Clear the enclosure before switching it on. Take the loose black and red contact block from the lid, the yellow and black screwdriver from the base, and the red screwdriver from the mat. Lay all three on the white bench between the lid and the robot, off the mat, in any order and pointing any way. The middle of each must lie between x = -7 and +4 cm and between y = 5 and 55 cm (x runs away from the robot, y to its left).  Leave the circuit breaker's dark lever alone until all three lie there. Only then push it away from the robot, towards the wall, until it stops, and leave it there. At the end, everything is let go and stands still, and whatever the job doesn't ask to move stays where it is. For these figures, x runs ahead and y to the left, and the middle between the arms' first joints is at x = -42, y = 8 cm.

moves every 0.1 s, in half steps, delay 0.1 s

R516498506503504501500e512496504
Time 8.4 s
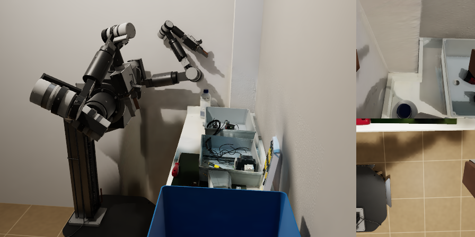C520 R458615578529596499488503401074e421585512 L545599806579561493492499400074e522622781

R556498524507512506500e544484518
R611506547512524512500e589472536
R660526565513534516500e630474556
R694562581510540520500e663490575
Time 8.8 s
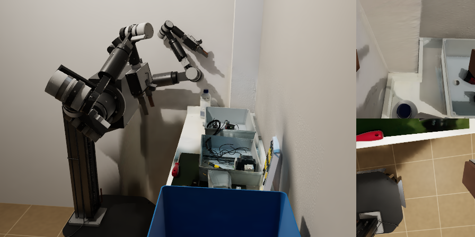C520 R481616588523597503470509405074e437583519 L545599806579561493492499400074e522622781

R714606591508546520500e682516593
R711652596504548520500e685548605
R690686596499544518500e673574614
R652702588495538515500e647592612
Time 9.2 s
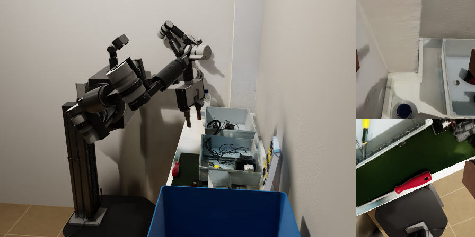C520 R526645608511599501438507422074e471590538 L545599806579561493492499400074e522622781

R610692577492532512500e614594602
R571656561492522508500e580582583
R535596537495512504500e542552549
R510536513e514520518
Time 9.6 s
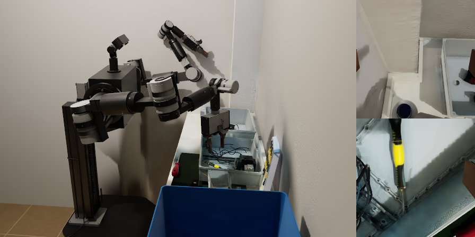C520 R543677620505600495425500434074e490604555 L545599806579561493492499400074e522622781

R501508502
hold
hold
hold
R507504495504500505484
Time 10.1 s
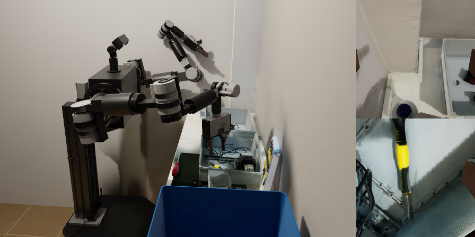C520 R543678621505600495425500434074e492607556 L545599806579561493492499400074e522622781

R514510492508500508484
R513512490509500507479
R513512490509500507484
R513512490510502509477
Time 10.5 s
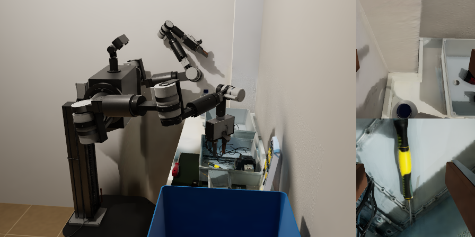C520 R546680619499600501425500434047e492610555 L545599806579561493492499400074e522622781

R511514491510502509481
R508522494504500505492
R504528498
R503528501
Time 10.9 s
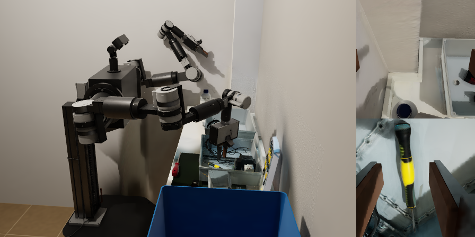C520 R548685617496600505424500435029e493614555 L545599806579561493492499400074e522622781

R502518499
R500518500
R501526502
R499528503
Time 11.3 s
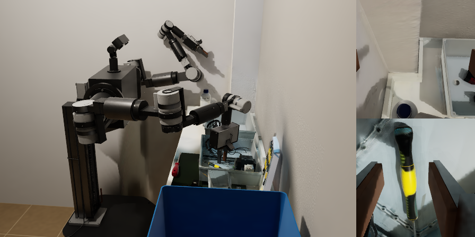C520 R549688618496600505424500435029e493616555 L545599806579561493492499400074e522622781

R499526503
R500526500
R500528500
R499526503
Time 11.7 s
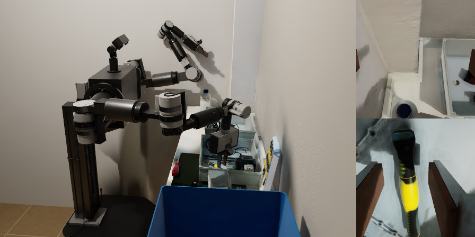C520 R549695618496600505424500435029e494619555 L545599806579561493492499400074e522622781

R498520501
R498516501
R500508500500500500471
R500502500500500500471
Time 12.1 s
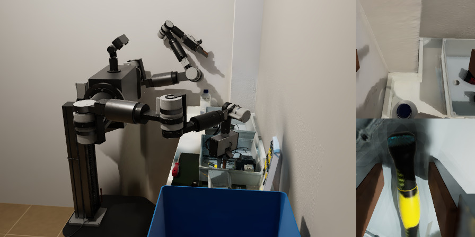C520 R549698618496600505424500435014e494620555 L545599806579561493492499400074e522622781

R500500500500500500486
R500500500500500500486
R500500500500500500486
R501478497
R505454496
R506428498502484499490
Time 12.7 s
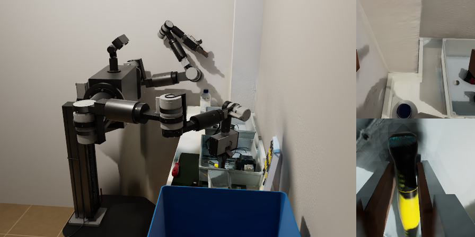C520 R549695618495600505424500435013e494619555 L545599806579561493492499400074e522622781

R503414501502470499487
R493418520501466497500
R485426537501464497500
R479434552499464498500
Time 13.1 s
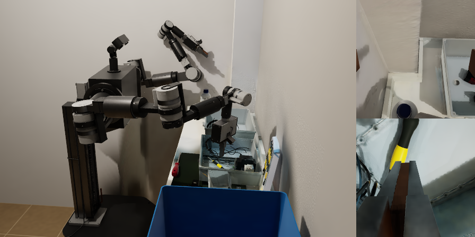C520 R547677621495600504443501418000e493611557 L545599806579561493492499400074e522622781

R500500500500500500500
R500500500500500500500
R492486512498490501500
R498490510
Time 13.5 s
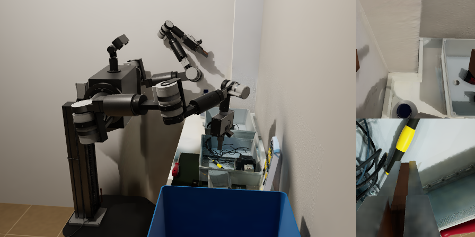C520 R546673624495600504449500414000e494609559 L545599806579561493492499400074e522622781

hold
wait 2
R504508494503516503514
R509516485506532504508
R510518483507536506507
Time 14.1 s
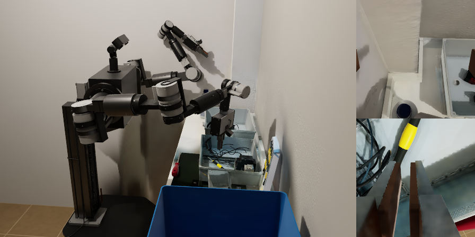C520 R547675623494600506439501421009e494609559 L545599806579561493492499400074e522622781

R510518483505536507505
R511518485505534507510
R509518485507534506507
R506522489504532505508
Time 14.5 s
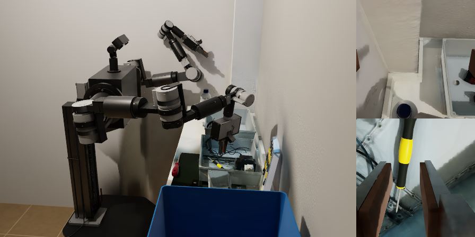C520 R549678619492599513420501440019e493613556 L545599806579561493492499400074e522622781

R505524491504528505506
R503526497503514503500
R500528500
R497528503
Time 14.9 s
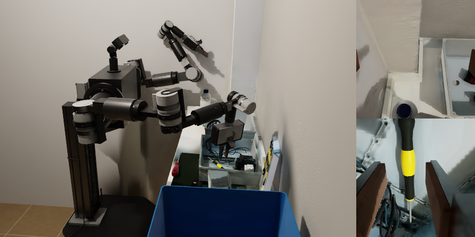C520 R550683619492598516413501450025e492616554 L545599806579561493492499400074e522622781

R497526503
R497526503
R497528503
R497528503
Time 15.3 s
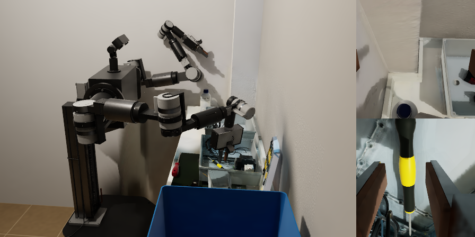C520 R549689620492598516414501450025e493619553 L545599806579561493492499400074e522622781

R498526505
R498528505
R496528506
R497522503
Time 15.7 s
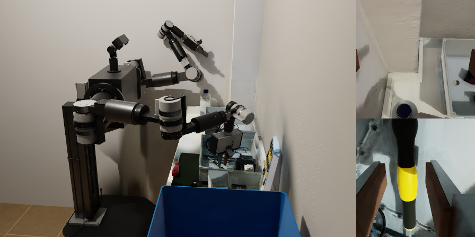C520 R549695621492598516413501450025e493622553 L545599806579561493492499400074e522622781

R499516503
R499514503
R498510501500502500474
R498504501500502500474
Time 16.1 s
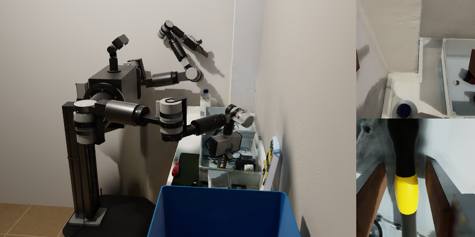C520 R549698621492598516413501450019e493623553 L545599806579561493492499400074e522622781

R500500500500500500487
R500500500500500500487
R500500500500500500487
R499492487
R498486475
R500476474
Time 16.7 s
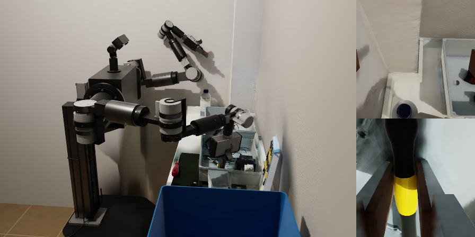C520 R548697618492598516413500450013e492622552 L545599806579561493492499400074e522622781

R501470476
R501446487
R500424496
R500414504
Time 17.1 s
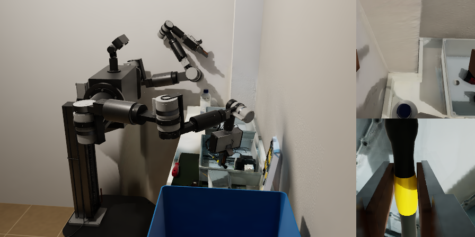C520 R548688615491598516413500450013e491618550 L545599806579561493492499400074e522622781

R499410509500498500490
R493426529500482500490
R484444546499468498490
R481450553499464498490
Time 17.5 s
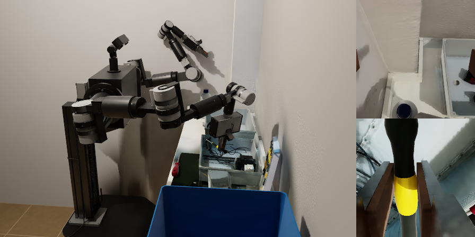C520 R547672619490598514418500443013e492610555 L545599806579561493492499400074e522622781

R480452556499464498490
R479454559499464498490
R479454559500464500490
R478454557500464500490
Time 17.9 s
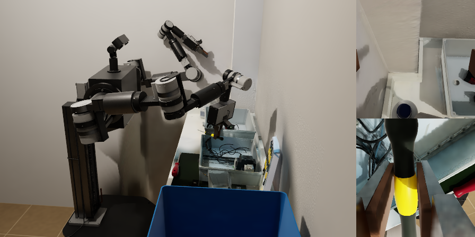C520 R542660632486599510440500420013e495604566 L545599806579561493492499400074e522622781

R478454557501464497490
R479454559501466497490
R479454559500466500490
R481458553500466500490
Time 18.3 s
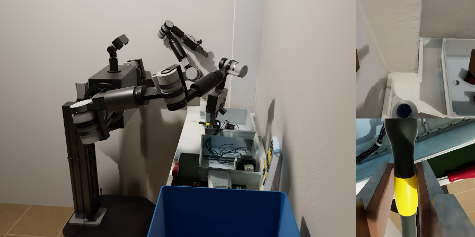C520 R537651644485599506463500407013e497599577 L545599806579561493492499400074e522622781

R483462548499470498490
R489478526499484498490
R497494508
hold
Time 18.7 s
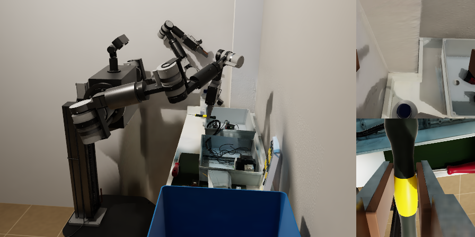C520 R535646650485599504475500403013e497595585 L545599806579561493492499400074e522622781

hold
R500502504500498500490e502500504
R497510514500488500490e503502512
R495522528499476498490e506506524
R490532543498466496490e508510534
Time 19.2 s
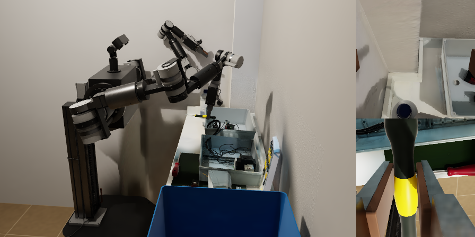C520 R534648652485599503482500402013e497596586 L545599806579561493492499400074e522622781

R486540556500456496490e509512542
R481546564501450497490e507514549
R475552571499444498490e507516558
R469558576498436496490e507518564
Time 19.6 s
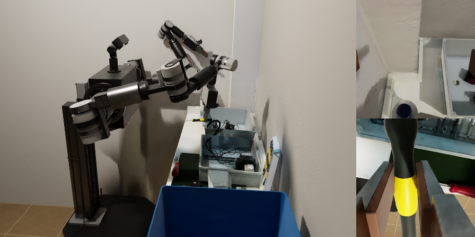C520 R531658667488599498523501403013e499599597 L545599806579561493492499400074e522622781

R463562578499432498490e504518566
R460562580499432498490e502520566
R455560579499432498490e500520567
R452558577500432500490e497520566
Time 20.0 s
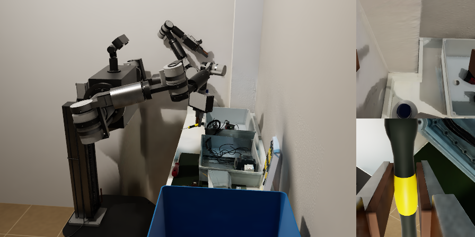C520 R523671684493599492569499427013e500603611 L545599806579561493492499400074e522622781

R450556573500434500490e494520563
R450552567500438500490e492520560
R452546557500444500490e492518553
R457540548500450500490e491514545
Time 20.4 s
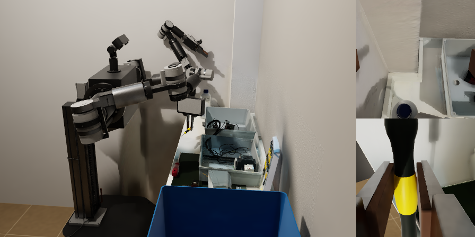C520 R514681697497599490592500462013e499606622 L545599806579561493492499400074e522622781

R464532539498460501490e490512539
R473524529498472501490e493510529
R484514518500484500490e495506515
R493506505500494500490e500502504
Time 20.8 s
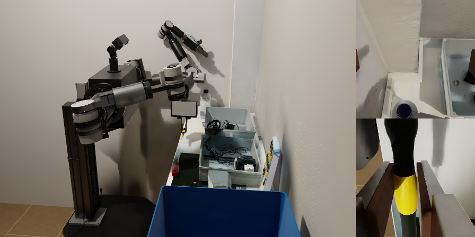C520 R507687705499599489599500489013e497609629 L545599806579561493492499400074e522622781

R498502501
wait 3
R503512501
R506522500
R508526499
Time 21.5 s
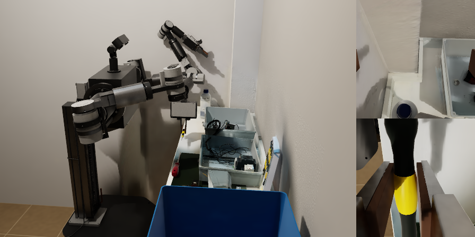C520 R507690705499599489599500489013e497610630 L545599806579561493492499400074e522622781

R504518500
R504518498
R506524500e507530497
R508526499e507536497
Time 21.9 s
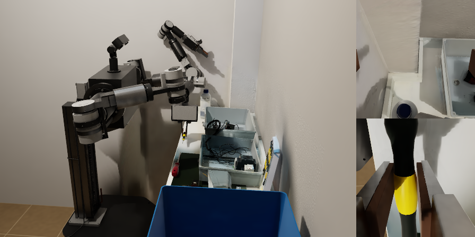C520 R509694704500599489599499489013e498613630 L545599806579561493492499400074e522622781

R504524500
R506524500
R508526499
R506522500
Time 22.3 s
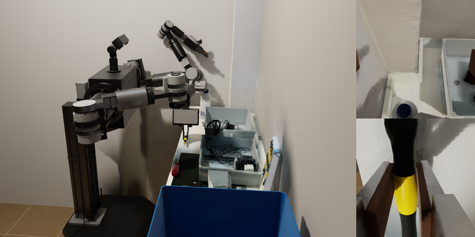C520 R510699704499599489599500489013e499619630 L545599806579561493492499400074e522622781

R502516499
R500512500e503524497
R500506500500500500514e503520497
R498502501501500502514
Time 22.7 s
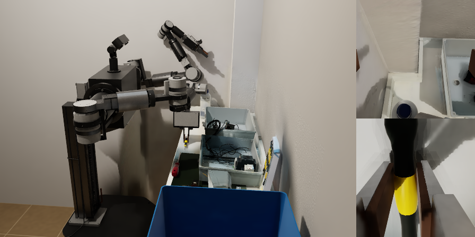C520 R511702704499599489599500489019e499622630 L545599806579561493492499400074e522622781

R500500500500500500507
hold
hold
hold
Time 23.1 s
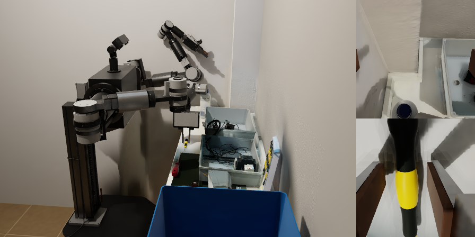C520 R511702704499599489599500489027e499621629 L545599806579561493492499400074e522622781

R499476498500500500507
R499450498500500500507
R485434474502500499516
R468426449502500499514
R468438444500500500513
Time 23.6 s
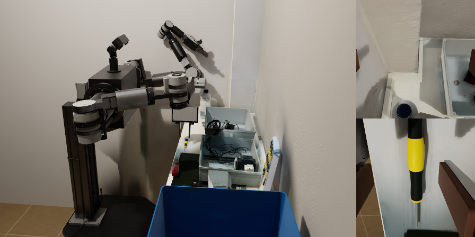C520 R507689699499599490599500489046e500615624 L545599806579561493492499400074e522622781

R473454451500500500509
R485478474
R498494494
hold
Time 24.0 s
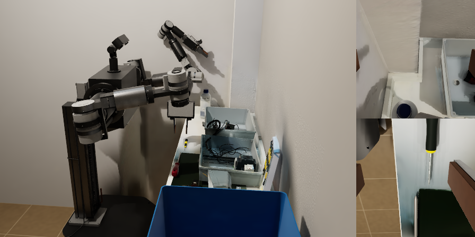C520 R503683692499599490599500489055e501611616 L545599806579561493492499400074e522622781

hold
R504500494e501500493
R513502479504500500500e505500470
R523504458507500501500e509502438
R532506437509500501500e510504411
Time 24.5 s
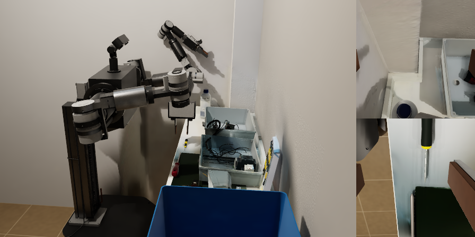C520 R506684688499600493599501489055e502611608 L545599806579561493492499400074e522622781

R533508419513498501500e506506385
R533508402516498502500e499508362
R527510389518500501500e486510348
R518512382519502499500e471512339
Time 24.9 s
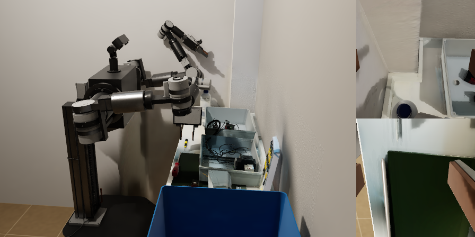C520 R512686668498600505600502491055e500613582 L545599806579561493492499400074e522622781

R505514377519502499500e457514336
R490514378519500499500e441516338
R477514384519500499500e427518346
R468512392518502497500e416518357
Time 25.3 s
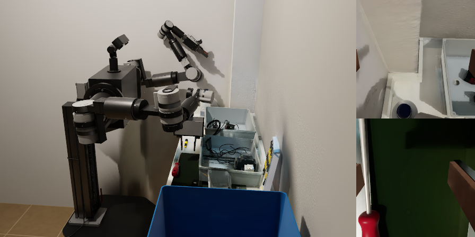C520 R510688643499598519600502492055e489616549 L545599806579561493492499400074e522622781

R461510401516502498500e408516374
R454510417514502496500e410514393
R455508434514502496500e414512413
R461504449510502498500e426510431
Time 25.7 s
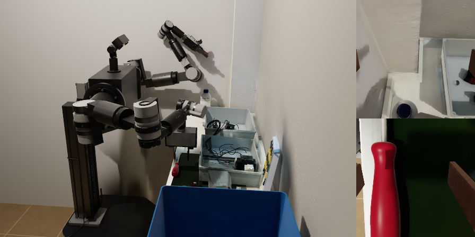C520 R501690626502595531600500491055e472618526 L545599806579561493492499400074e522622781

R469504463507502497500e444506454
R481502480e465504473
R494500492e488502492
R500500500
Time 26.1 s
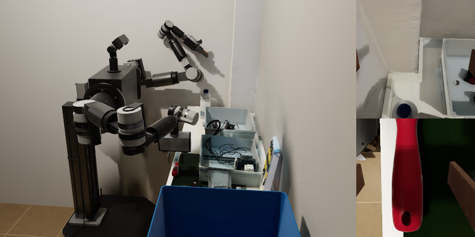C520 R497691621504594534599499490055e463620518 L545599806579561493492499400074e522622781

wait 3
R499512498500500500491
R499524498501502502491
R499528498
R500522500
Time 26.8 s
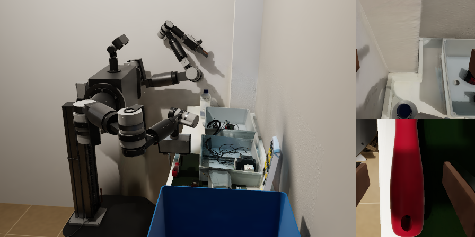C520 R497694621504594534599500489047e463621518 L545599806579561493492499400074e522622781

R500522500500500500495
R499526498500500500495e500492500
R497524499e501490502
R499516498
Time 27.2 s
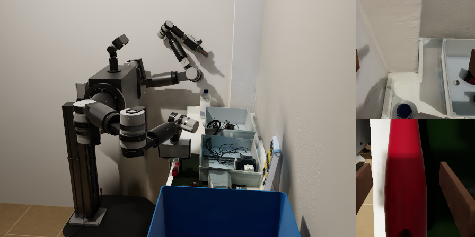C520 R497699621504594534599500489043e463622518 L545599806579561493492499400074e522622781

R500514500
R500508500500500500460
R500502500500500500460
R500500500500500500473
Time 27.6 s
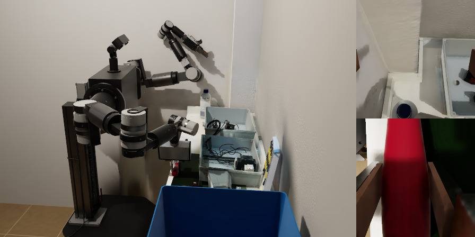C520 R497701621504594534599500489027e463622518 L545599806579561493492499400074e522622781

R500500500500500500473
R500500500500500500473
R502482516
R505464533
R509440553500502500490
R513424568e550440553
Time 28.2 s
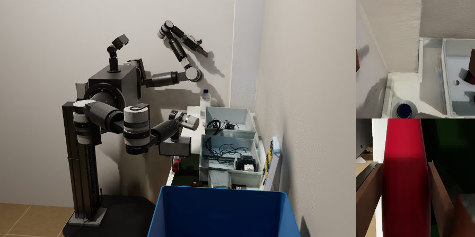C520 R498694627503594534599501488027e468617523 L545599806579561493492499400074e522622781

R514418574499502498490e550432562
R513418573
R510430561500502500490
R507444549
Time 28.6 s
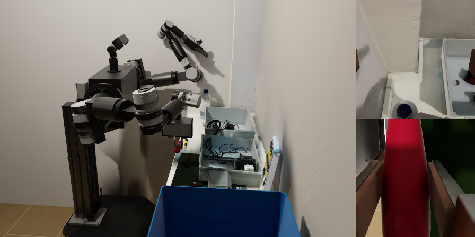C520 R500679641504594533599501486027e477608533 L545599806579561493492499400074e522622781

R504470526
R501492508
hold
hold
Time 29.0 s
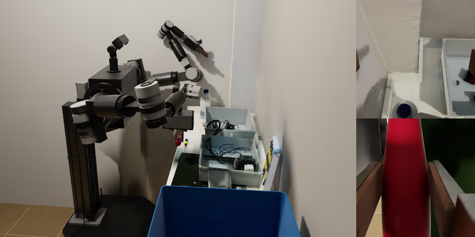C520 R501674645504594534599501486027e481604540 L545599806579561493492499400074e522622781

hold
R506500508e504500505
R521502530e521500528
R538506560e541502557
R550510588e558504586
R554516614e564508612
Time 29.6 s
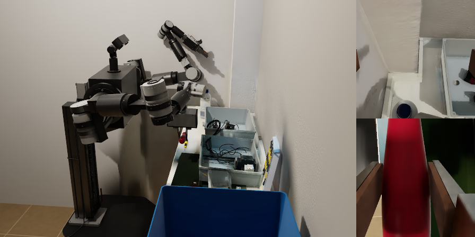C520 R509675657504594534599500486027e488605552 L545599806579561493492499400074e522622781

R552522639e566514637
R544528657e560520655
R532532669e548524666
R516534673e532526671
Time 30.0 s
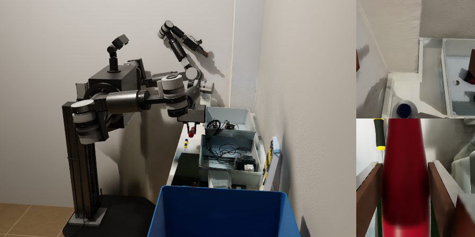C520 R519680690505594534599500485028e499608582 L545599806579561493492499400074e522622781

R499534669e516528667
R486534658e502528655
R477532642e491524638
R471526618e483520615
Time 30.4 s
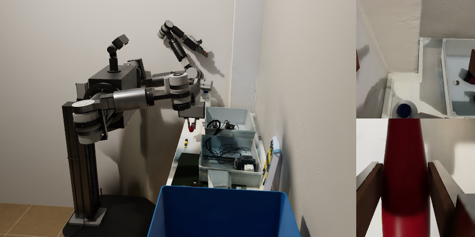C520 R519686720504594534599501486027e502613610 L545599806579561493492499400074e522622781

R473520585e483516583
R481512549499500498490e490510548
R492504518e496504517
R498500505
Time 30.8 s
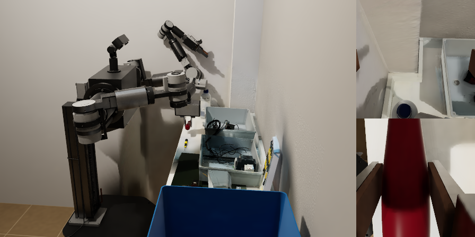C520 R514690735505594533599500486027e499616627 L545599806579561493492499400074e522622781

hold
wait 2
R499512498
R499524498
R502528499
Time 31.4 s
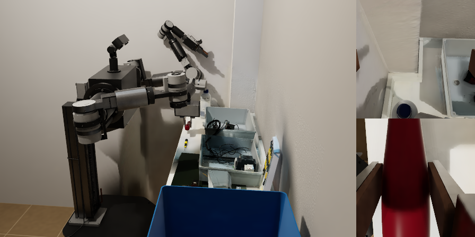C520 R514691735505594533599500486027e499617627 L545599806579561493492499400074e522622781

R500524500
R500524500e504528494
R500526500e504532494
R498528501
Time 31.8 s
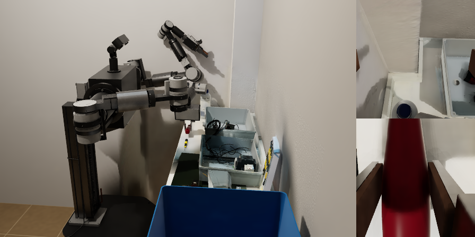C520 R515697735505594533599499486027e500621627 L545599806579561493492499400074e522622781

R498522501
R499516498
R500508500503500501514
R500502500503500501514
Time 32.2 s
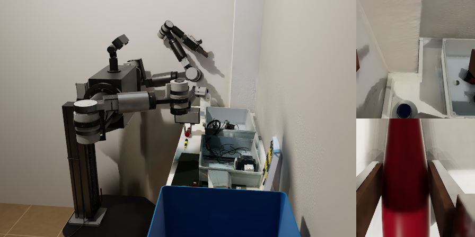C520 R514701735505594534599500486031e500624627 L545599806579561493492499400074e522622781

R500500500500500500509
R500500500
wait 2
R500482500
R500462500
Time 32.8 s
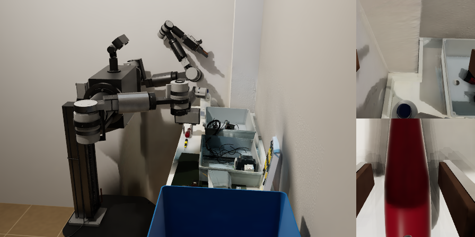C520 R514699735505594534599500486042e500623626 L545599806579561493492499400074e522622781

R496438484
R492424471
R490422456e507464454
R486424445e507464445
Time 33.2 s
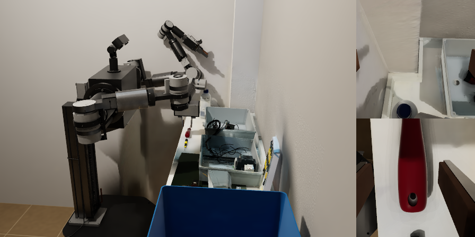C520 R512685729505594534599500486042e501615620 L545599806579561493492499400074e522622781

R485424443
R485424443
R487426443
R487426443
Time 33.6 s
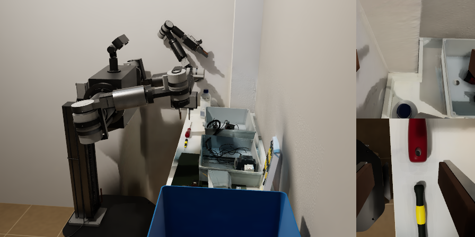C520 R509671718505594534599500486042e501608610 L545599806579561493492499400074e522622781

R485426443
R486426445
R488438455
R492452464
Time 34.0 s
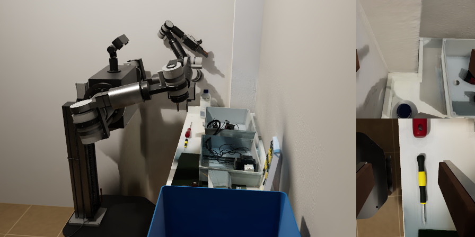C520 R505654706505594534599500486041e499599599 L545599806579561493492499400074e522622781

R497476482
R500494496
hold
hold
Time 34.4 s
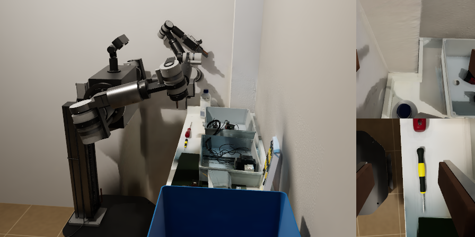C520 R505651703505594534599500486041e498597594 L545599806579561493492499400074e522622781

R512502493500506500500e500500496
R551506472499526503500e501504482
R601514440498550505500e501510465
R637522408496570506500e501514450
R657530373494584507500e499518440
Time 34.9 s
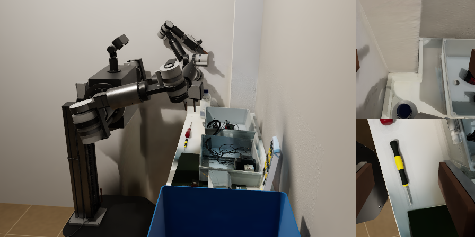C520 R524654691513595529588502452041e498598588 L545599806579561493492499400074e522622781

R664538343494594507500e497522432
R656544318494598507500e493522427
R635544305496596506500e490522428
R608544307495588504500e487522434
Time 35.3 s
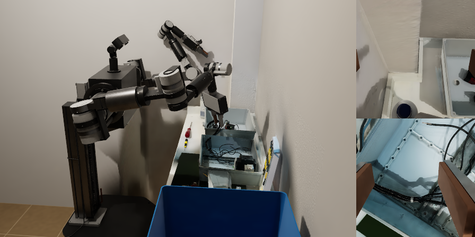C520 R557662653524596511533503406041e497602575 L545599806579561493492499400074e522622781

R579540326495576504500e488520444
R552530361496558502500e489514459
R528518417496534502500e494508474
R510508468498512501500e499504492
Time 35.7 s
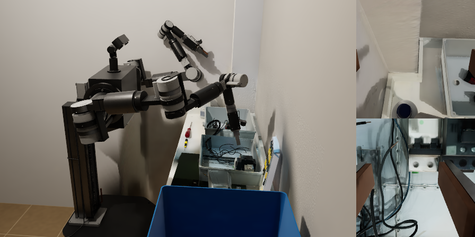C520 R569668626524597498492500400041e495605565 L545599806579561493492499400074e522622781

R502502495
hold
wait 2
L504502498503502503500e499504498
L516510491514510507500e500512494
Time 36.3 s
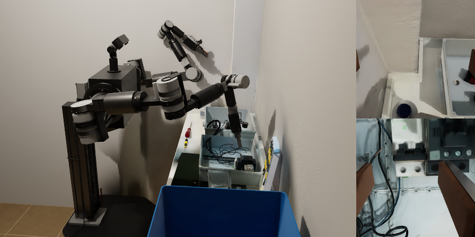C520 R569669624524597497489500401041e495606565 L545600806578562493492500400074e522624780

L533522480529520512500e497526488
L548534469540530518500e496538484
L559550460549538525500e493546479
L569566447555548529500e490554476
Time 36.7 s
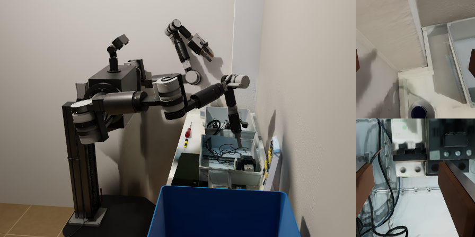C520 R569669624524597497489500401041e495606565 L555606800568573497469526408074e521630777

L574582432559558532500e487558475
L575602421558566534500e484562472
L571620412554570536500e479564472
L561638403550574537500e477564471
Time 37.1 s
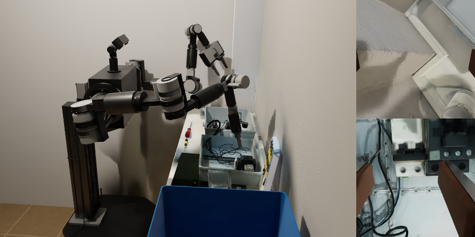C520 R569669624524597497489500401041e495606565 L572627783549587504424544452074e517643772

L547652400545578540500e473562472
L532660400539576540500e472558475
L514660403531572539500e473554477
L497652410525568535500e474548478
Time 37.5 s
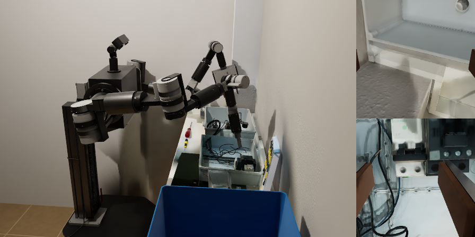C520 R569669624524597497489500401041e495606565 L580660762525596511404524515074e512655766

L487638423518558532500e474542480
L481616439513546527500e479532485
L481586456508534520500e483524490
L487550475505520511500e491514493
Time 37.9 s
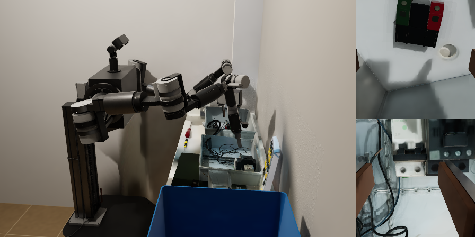C520 R569669624524597497489500401041e495606565 L577683749512598514412504548074e508662763

L494518490502508504500e495508498
L499504498
hold
hold
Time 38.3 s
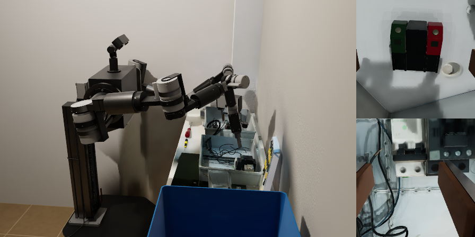C520 R569669624524597497489500401041e495606565 L576688747509598515415500553074e507664763

hold
L502510504500502500484
L503522507500506500484
L505526511500508500494
L504520509e510522528
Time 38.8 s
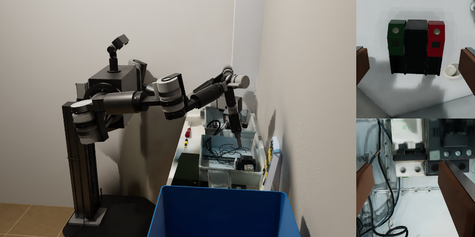C520 R569669624524597497489500401041e495606565 L577690748510598514417500556060e507666764

L500520504e511522530
L502526506
L501528502
L498520501
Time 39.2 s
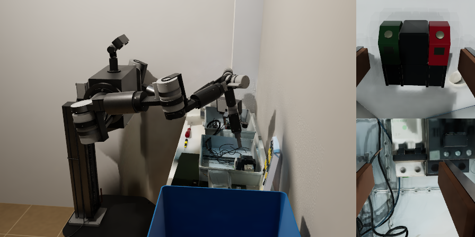C520 R569669624524597497489500401041e495606565 L577696749510598514418500557060e508670768

L500516500e506512519
L500508500500502500460e508508518
L502502504500500500460
L500500500500500500460
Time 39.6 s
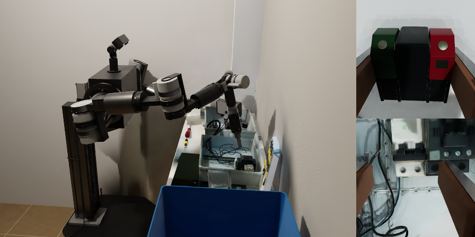C520 R569669624524597497489500401041e495606565 L577698749510598514418500558042e508672770

L500500500500500500460
L500500500500500500460
L500476500
L500454500
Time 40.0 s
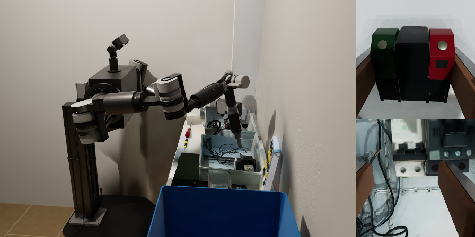C520 R569669623524597497489500401041e495606565 L577697749510598514418500557042e508670770

L502424499500514500490
L501404497500530500490
L500398485499534498490e532438515
L500400474499534498490e531430511
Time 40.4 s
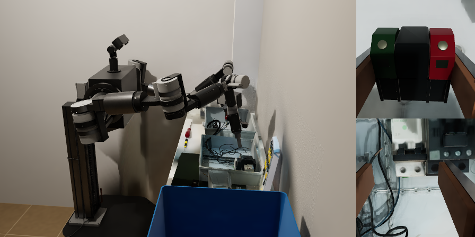C520 R569669623524597497489500401041e495606565 L576678747512599512430500571042e513660770

L501416476499528498490
L498432475499524498490
L500464485500512500490
L501490497
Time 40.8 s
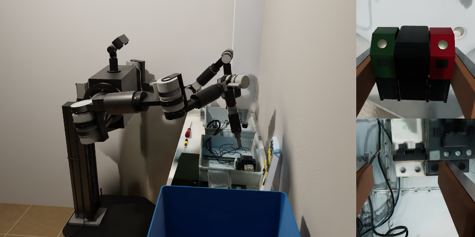C520 R569669623524597497489500401041e495606565 L576664743514599509443501582042e516650771

hold
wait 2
L498498496499502498490e500500500
L494494485498504496490e499500498
L488488470496508495490e499498498
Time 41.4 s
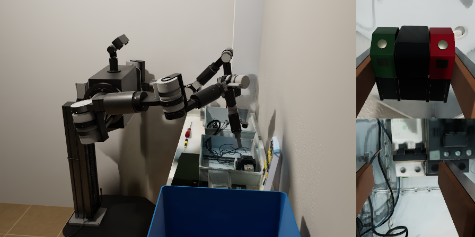C520 R569669623524597497489500401041e495606565 L576664742515598509443502582042e516649770

L481480454493512494490e501496497
L472476444493516494490e501494497
L461474438494520492490e501496497
L451476434494522492490e501498497
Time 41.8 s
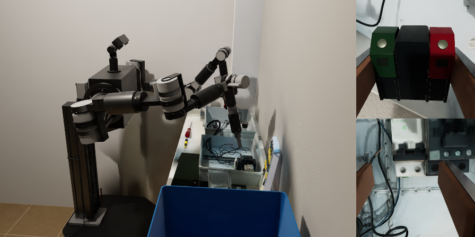C520 R569669623524597497489500401041e495606565 L571659731520598502453508588042e516648770

L441480431495526493490e501496497
L431486433496528495490e502496499
L423494439498530496490e502496499
L417500446504532498490e502494499
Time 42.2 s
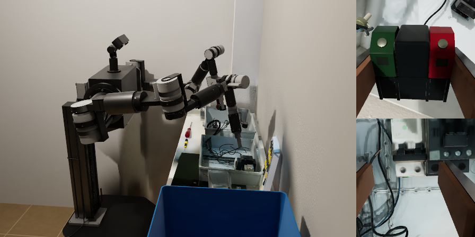C520 R569669623524597497489500401041e495606565 L557656717524597494472513595042e517648770

L412508456504530500490e502494499
L413514467507528501490e502496499
L417520478510528502490e502494499
L425520486510526502490e503496501
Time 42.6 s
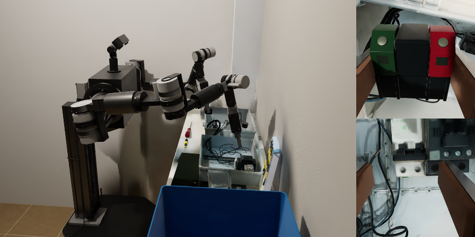C520 R569669623524597497489500401041e495606565 L536659708521598493497508600042e517646770

L435520495510522504490e503496501
L446520501510516504490e502496499
L462516503508512503490e501498502
L479508502503508501490e501500502
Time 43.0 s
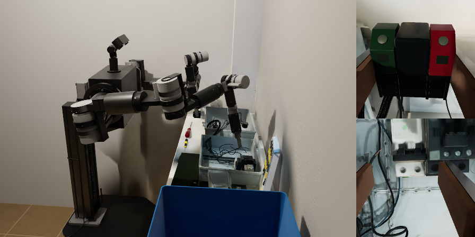C520 R569669623524597497489500401041e495606565 L524663707517599498510501600042e518646770

L492502501e500500500
hold
hold
hold
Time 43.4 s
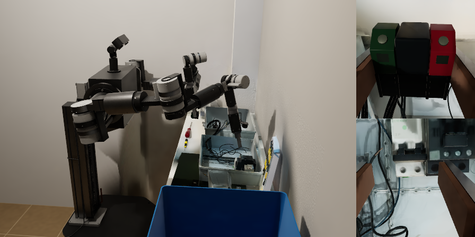C520 R569669623524597497489500401041e495606565 L523663707517598497511501599042e517648770

hold
L504540490e496526502
L510630472500498500490e487584510
L502692464e475624517
L492660475e473602513
L491570493e485544506
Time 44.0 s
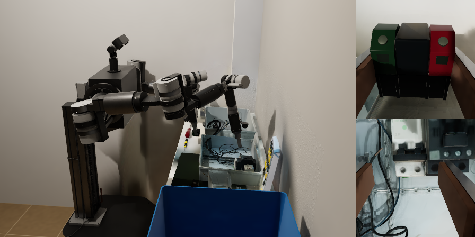C520 R569669623524597497489500401041e495606565 L524694701518598497510501600042e515663772

L496514500
hold
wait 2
L502512499502502499490
L504524500
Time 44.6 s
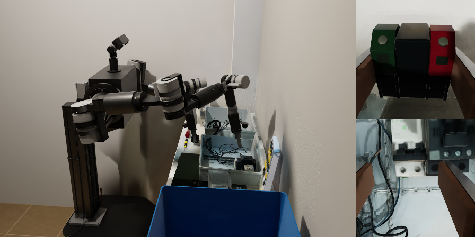C520 R569669623524597497489500401041e495606565 L523697701518598498511500599042e513667773

L504520500
L503514501
L500514500
L500508500501502502514e508494508
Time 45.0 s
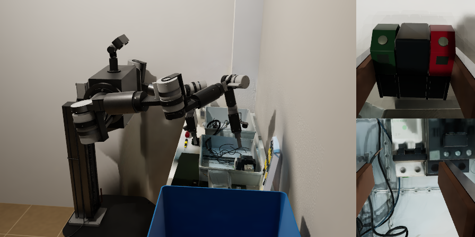C520 R569669623524597497489500401041e495606565 L524700701518598498511500599042e513669774

L500502500501502502513e509490507
L501500502500500500509
hold
hold
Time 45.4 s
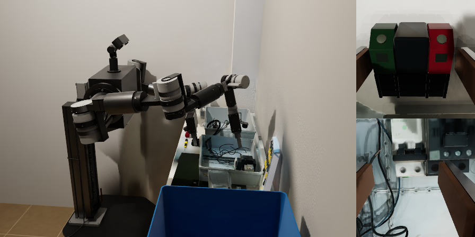C520 R569669623524597497489500401041e495606565 L524701701517599498512500599055e514667775

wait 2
L500478500
L500456500
L501432491500500500509
L499414483500500500509
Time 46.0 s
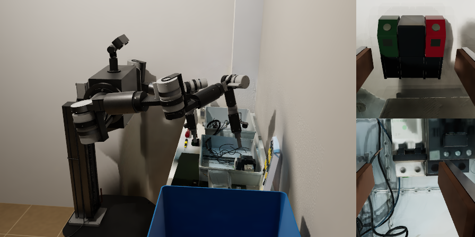C520 R569669623524597497489500401041e495606565 L524692700516599498511500599060e515661772

L497406477499500498509
L498406475499500498506e508410473
L499422477500500500506e507418480
L499438483
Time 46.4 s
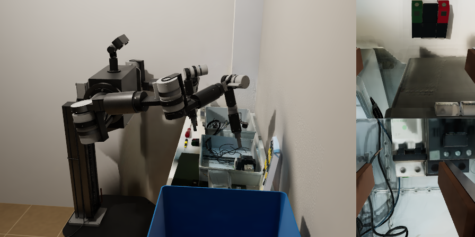C520 R569669623524597497489500401041e495606565 L523673696517599498511500599072e516648767

L499468492
L499492498
hold
hold
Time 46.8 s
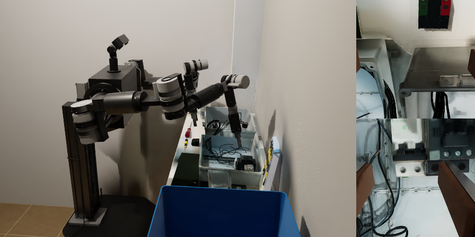C520 R569669623524597497489500401041e495606564 L523670695517599498511500599073e516642765

R496512500500500500481
R490524502500500500481
R489526500500500500492
R494518500
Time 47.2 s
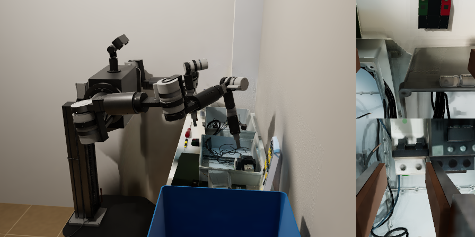C520 R568672624524597497490500401024e495607564 L523670695517599498511500599073e516642765

R494520500501502502476
R491524499501502502476
R489526500
R492524501
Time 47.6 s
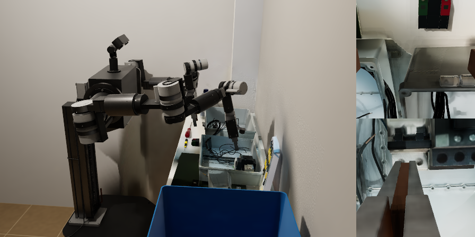C520 R566677624523597497489500401000e495610562 L523670695517599498511500599073e516642765

R496526500
R497528499
R500528500
R500518500
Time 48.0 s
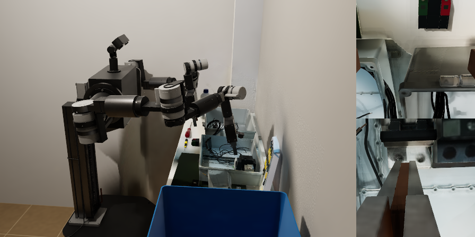C520 R566683624523597497489500401000e495612561 L523670695517599498511500599073e516642765

R500514500
R502518499
R506510498
R508498499
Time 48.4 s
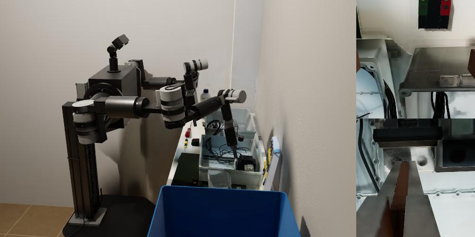C520 R566685624523597497489500401000e496614561 L523670695517599498511500599073e516642765

R509492501
R509492501
R508492499
R508492499
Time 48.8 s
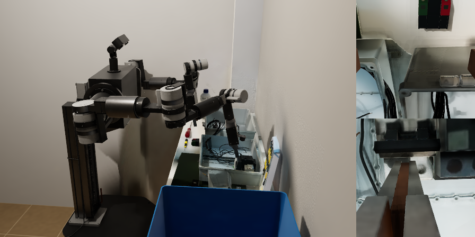C520 R568684624523597497489500401000e496613562 L523670695517599498511500599073e516642765

R511494500
R511496500
R511500500
R513502499
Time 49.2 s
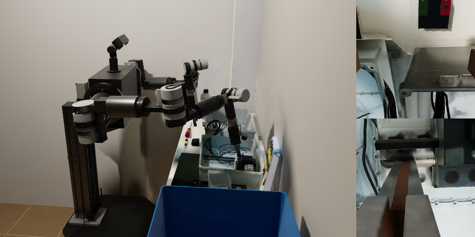C520 R570683623523597497489500401000e497613564 L523670695517599498511500599073e516642765

R513502499
R510500498
R506500500
hold
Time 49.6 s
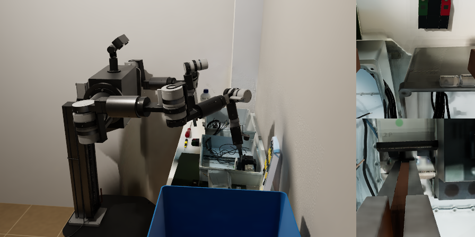C520 R572684623523597497489500401000e497614565 L523670695517599498511500599073e516642765

R496498500
R490494502
R492474501
R496458500
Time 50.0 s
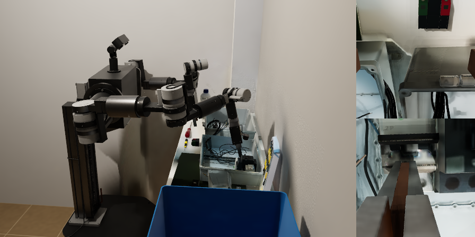C520 R571681623523597497489500401000e497612564 L523670695517599498511500599073e516642765

R498444501499500498514
R496436502499500498510
R496436502502498499526
R496438502502498499521
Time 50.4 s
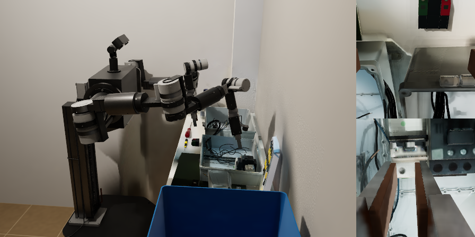C520 R570669624524597498489500401025e495606565 L523670695517599498511500599073e516642765

R496438500500500500529
R496438502500500500522
R496442502500500500526
R496446502500500500520
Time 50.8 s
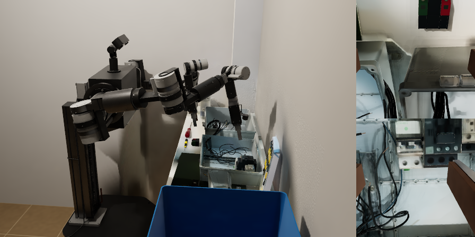C520 R569656623523597497489500401067e494600567 L523669695517599498511500599073e516642765

R498470501499500498507
R501492502
hold
hold
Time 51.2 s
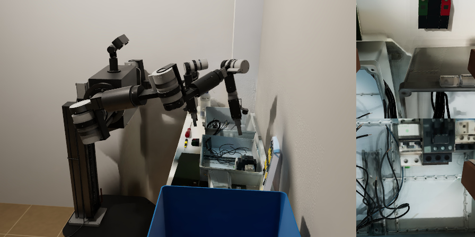C520 R569653624524597497489500401073e494597567 L523669695517599498511500599073e516642765

hold
hold
hold
hold
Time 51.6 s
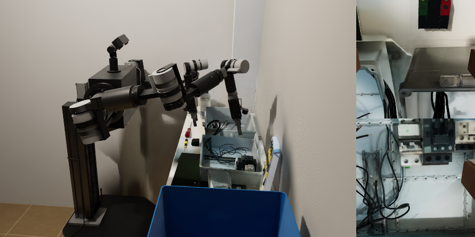C520 R569652624524597497489500401073e494597568 L523669695517599498511500599073e516642765

hold
hold
hold
hold
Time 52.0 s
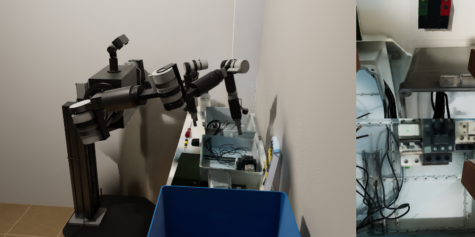C520 R569652624524597497489500401073e494597568 L523669695517599498511500599073e516642765

hold
hold
hold
hold
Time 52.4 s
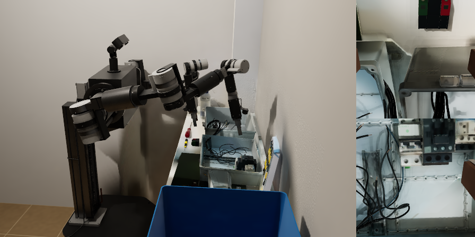C520 R569652624524597497489500401073e494597568 L523669695517599498511500599073e516642765

done
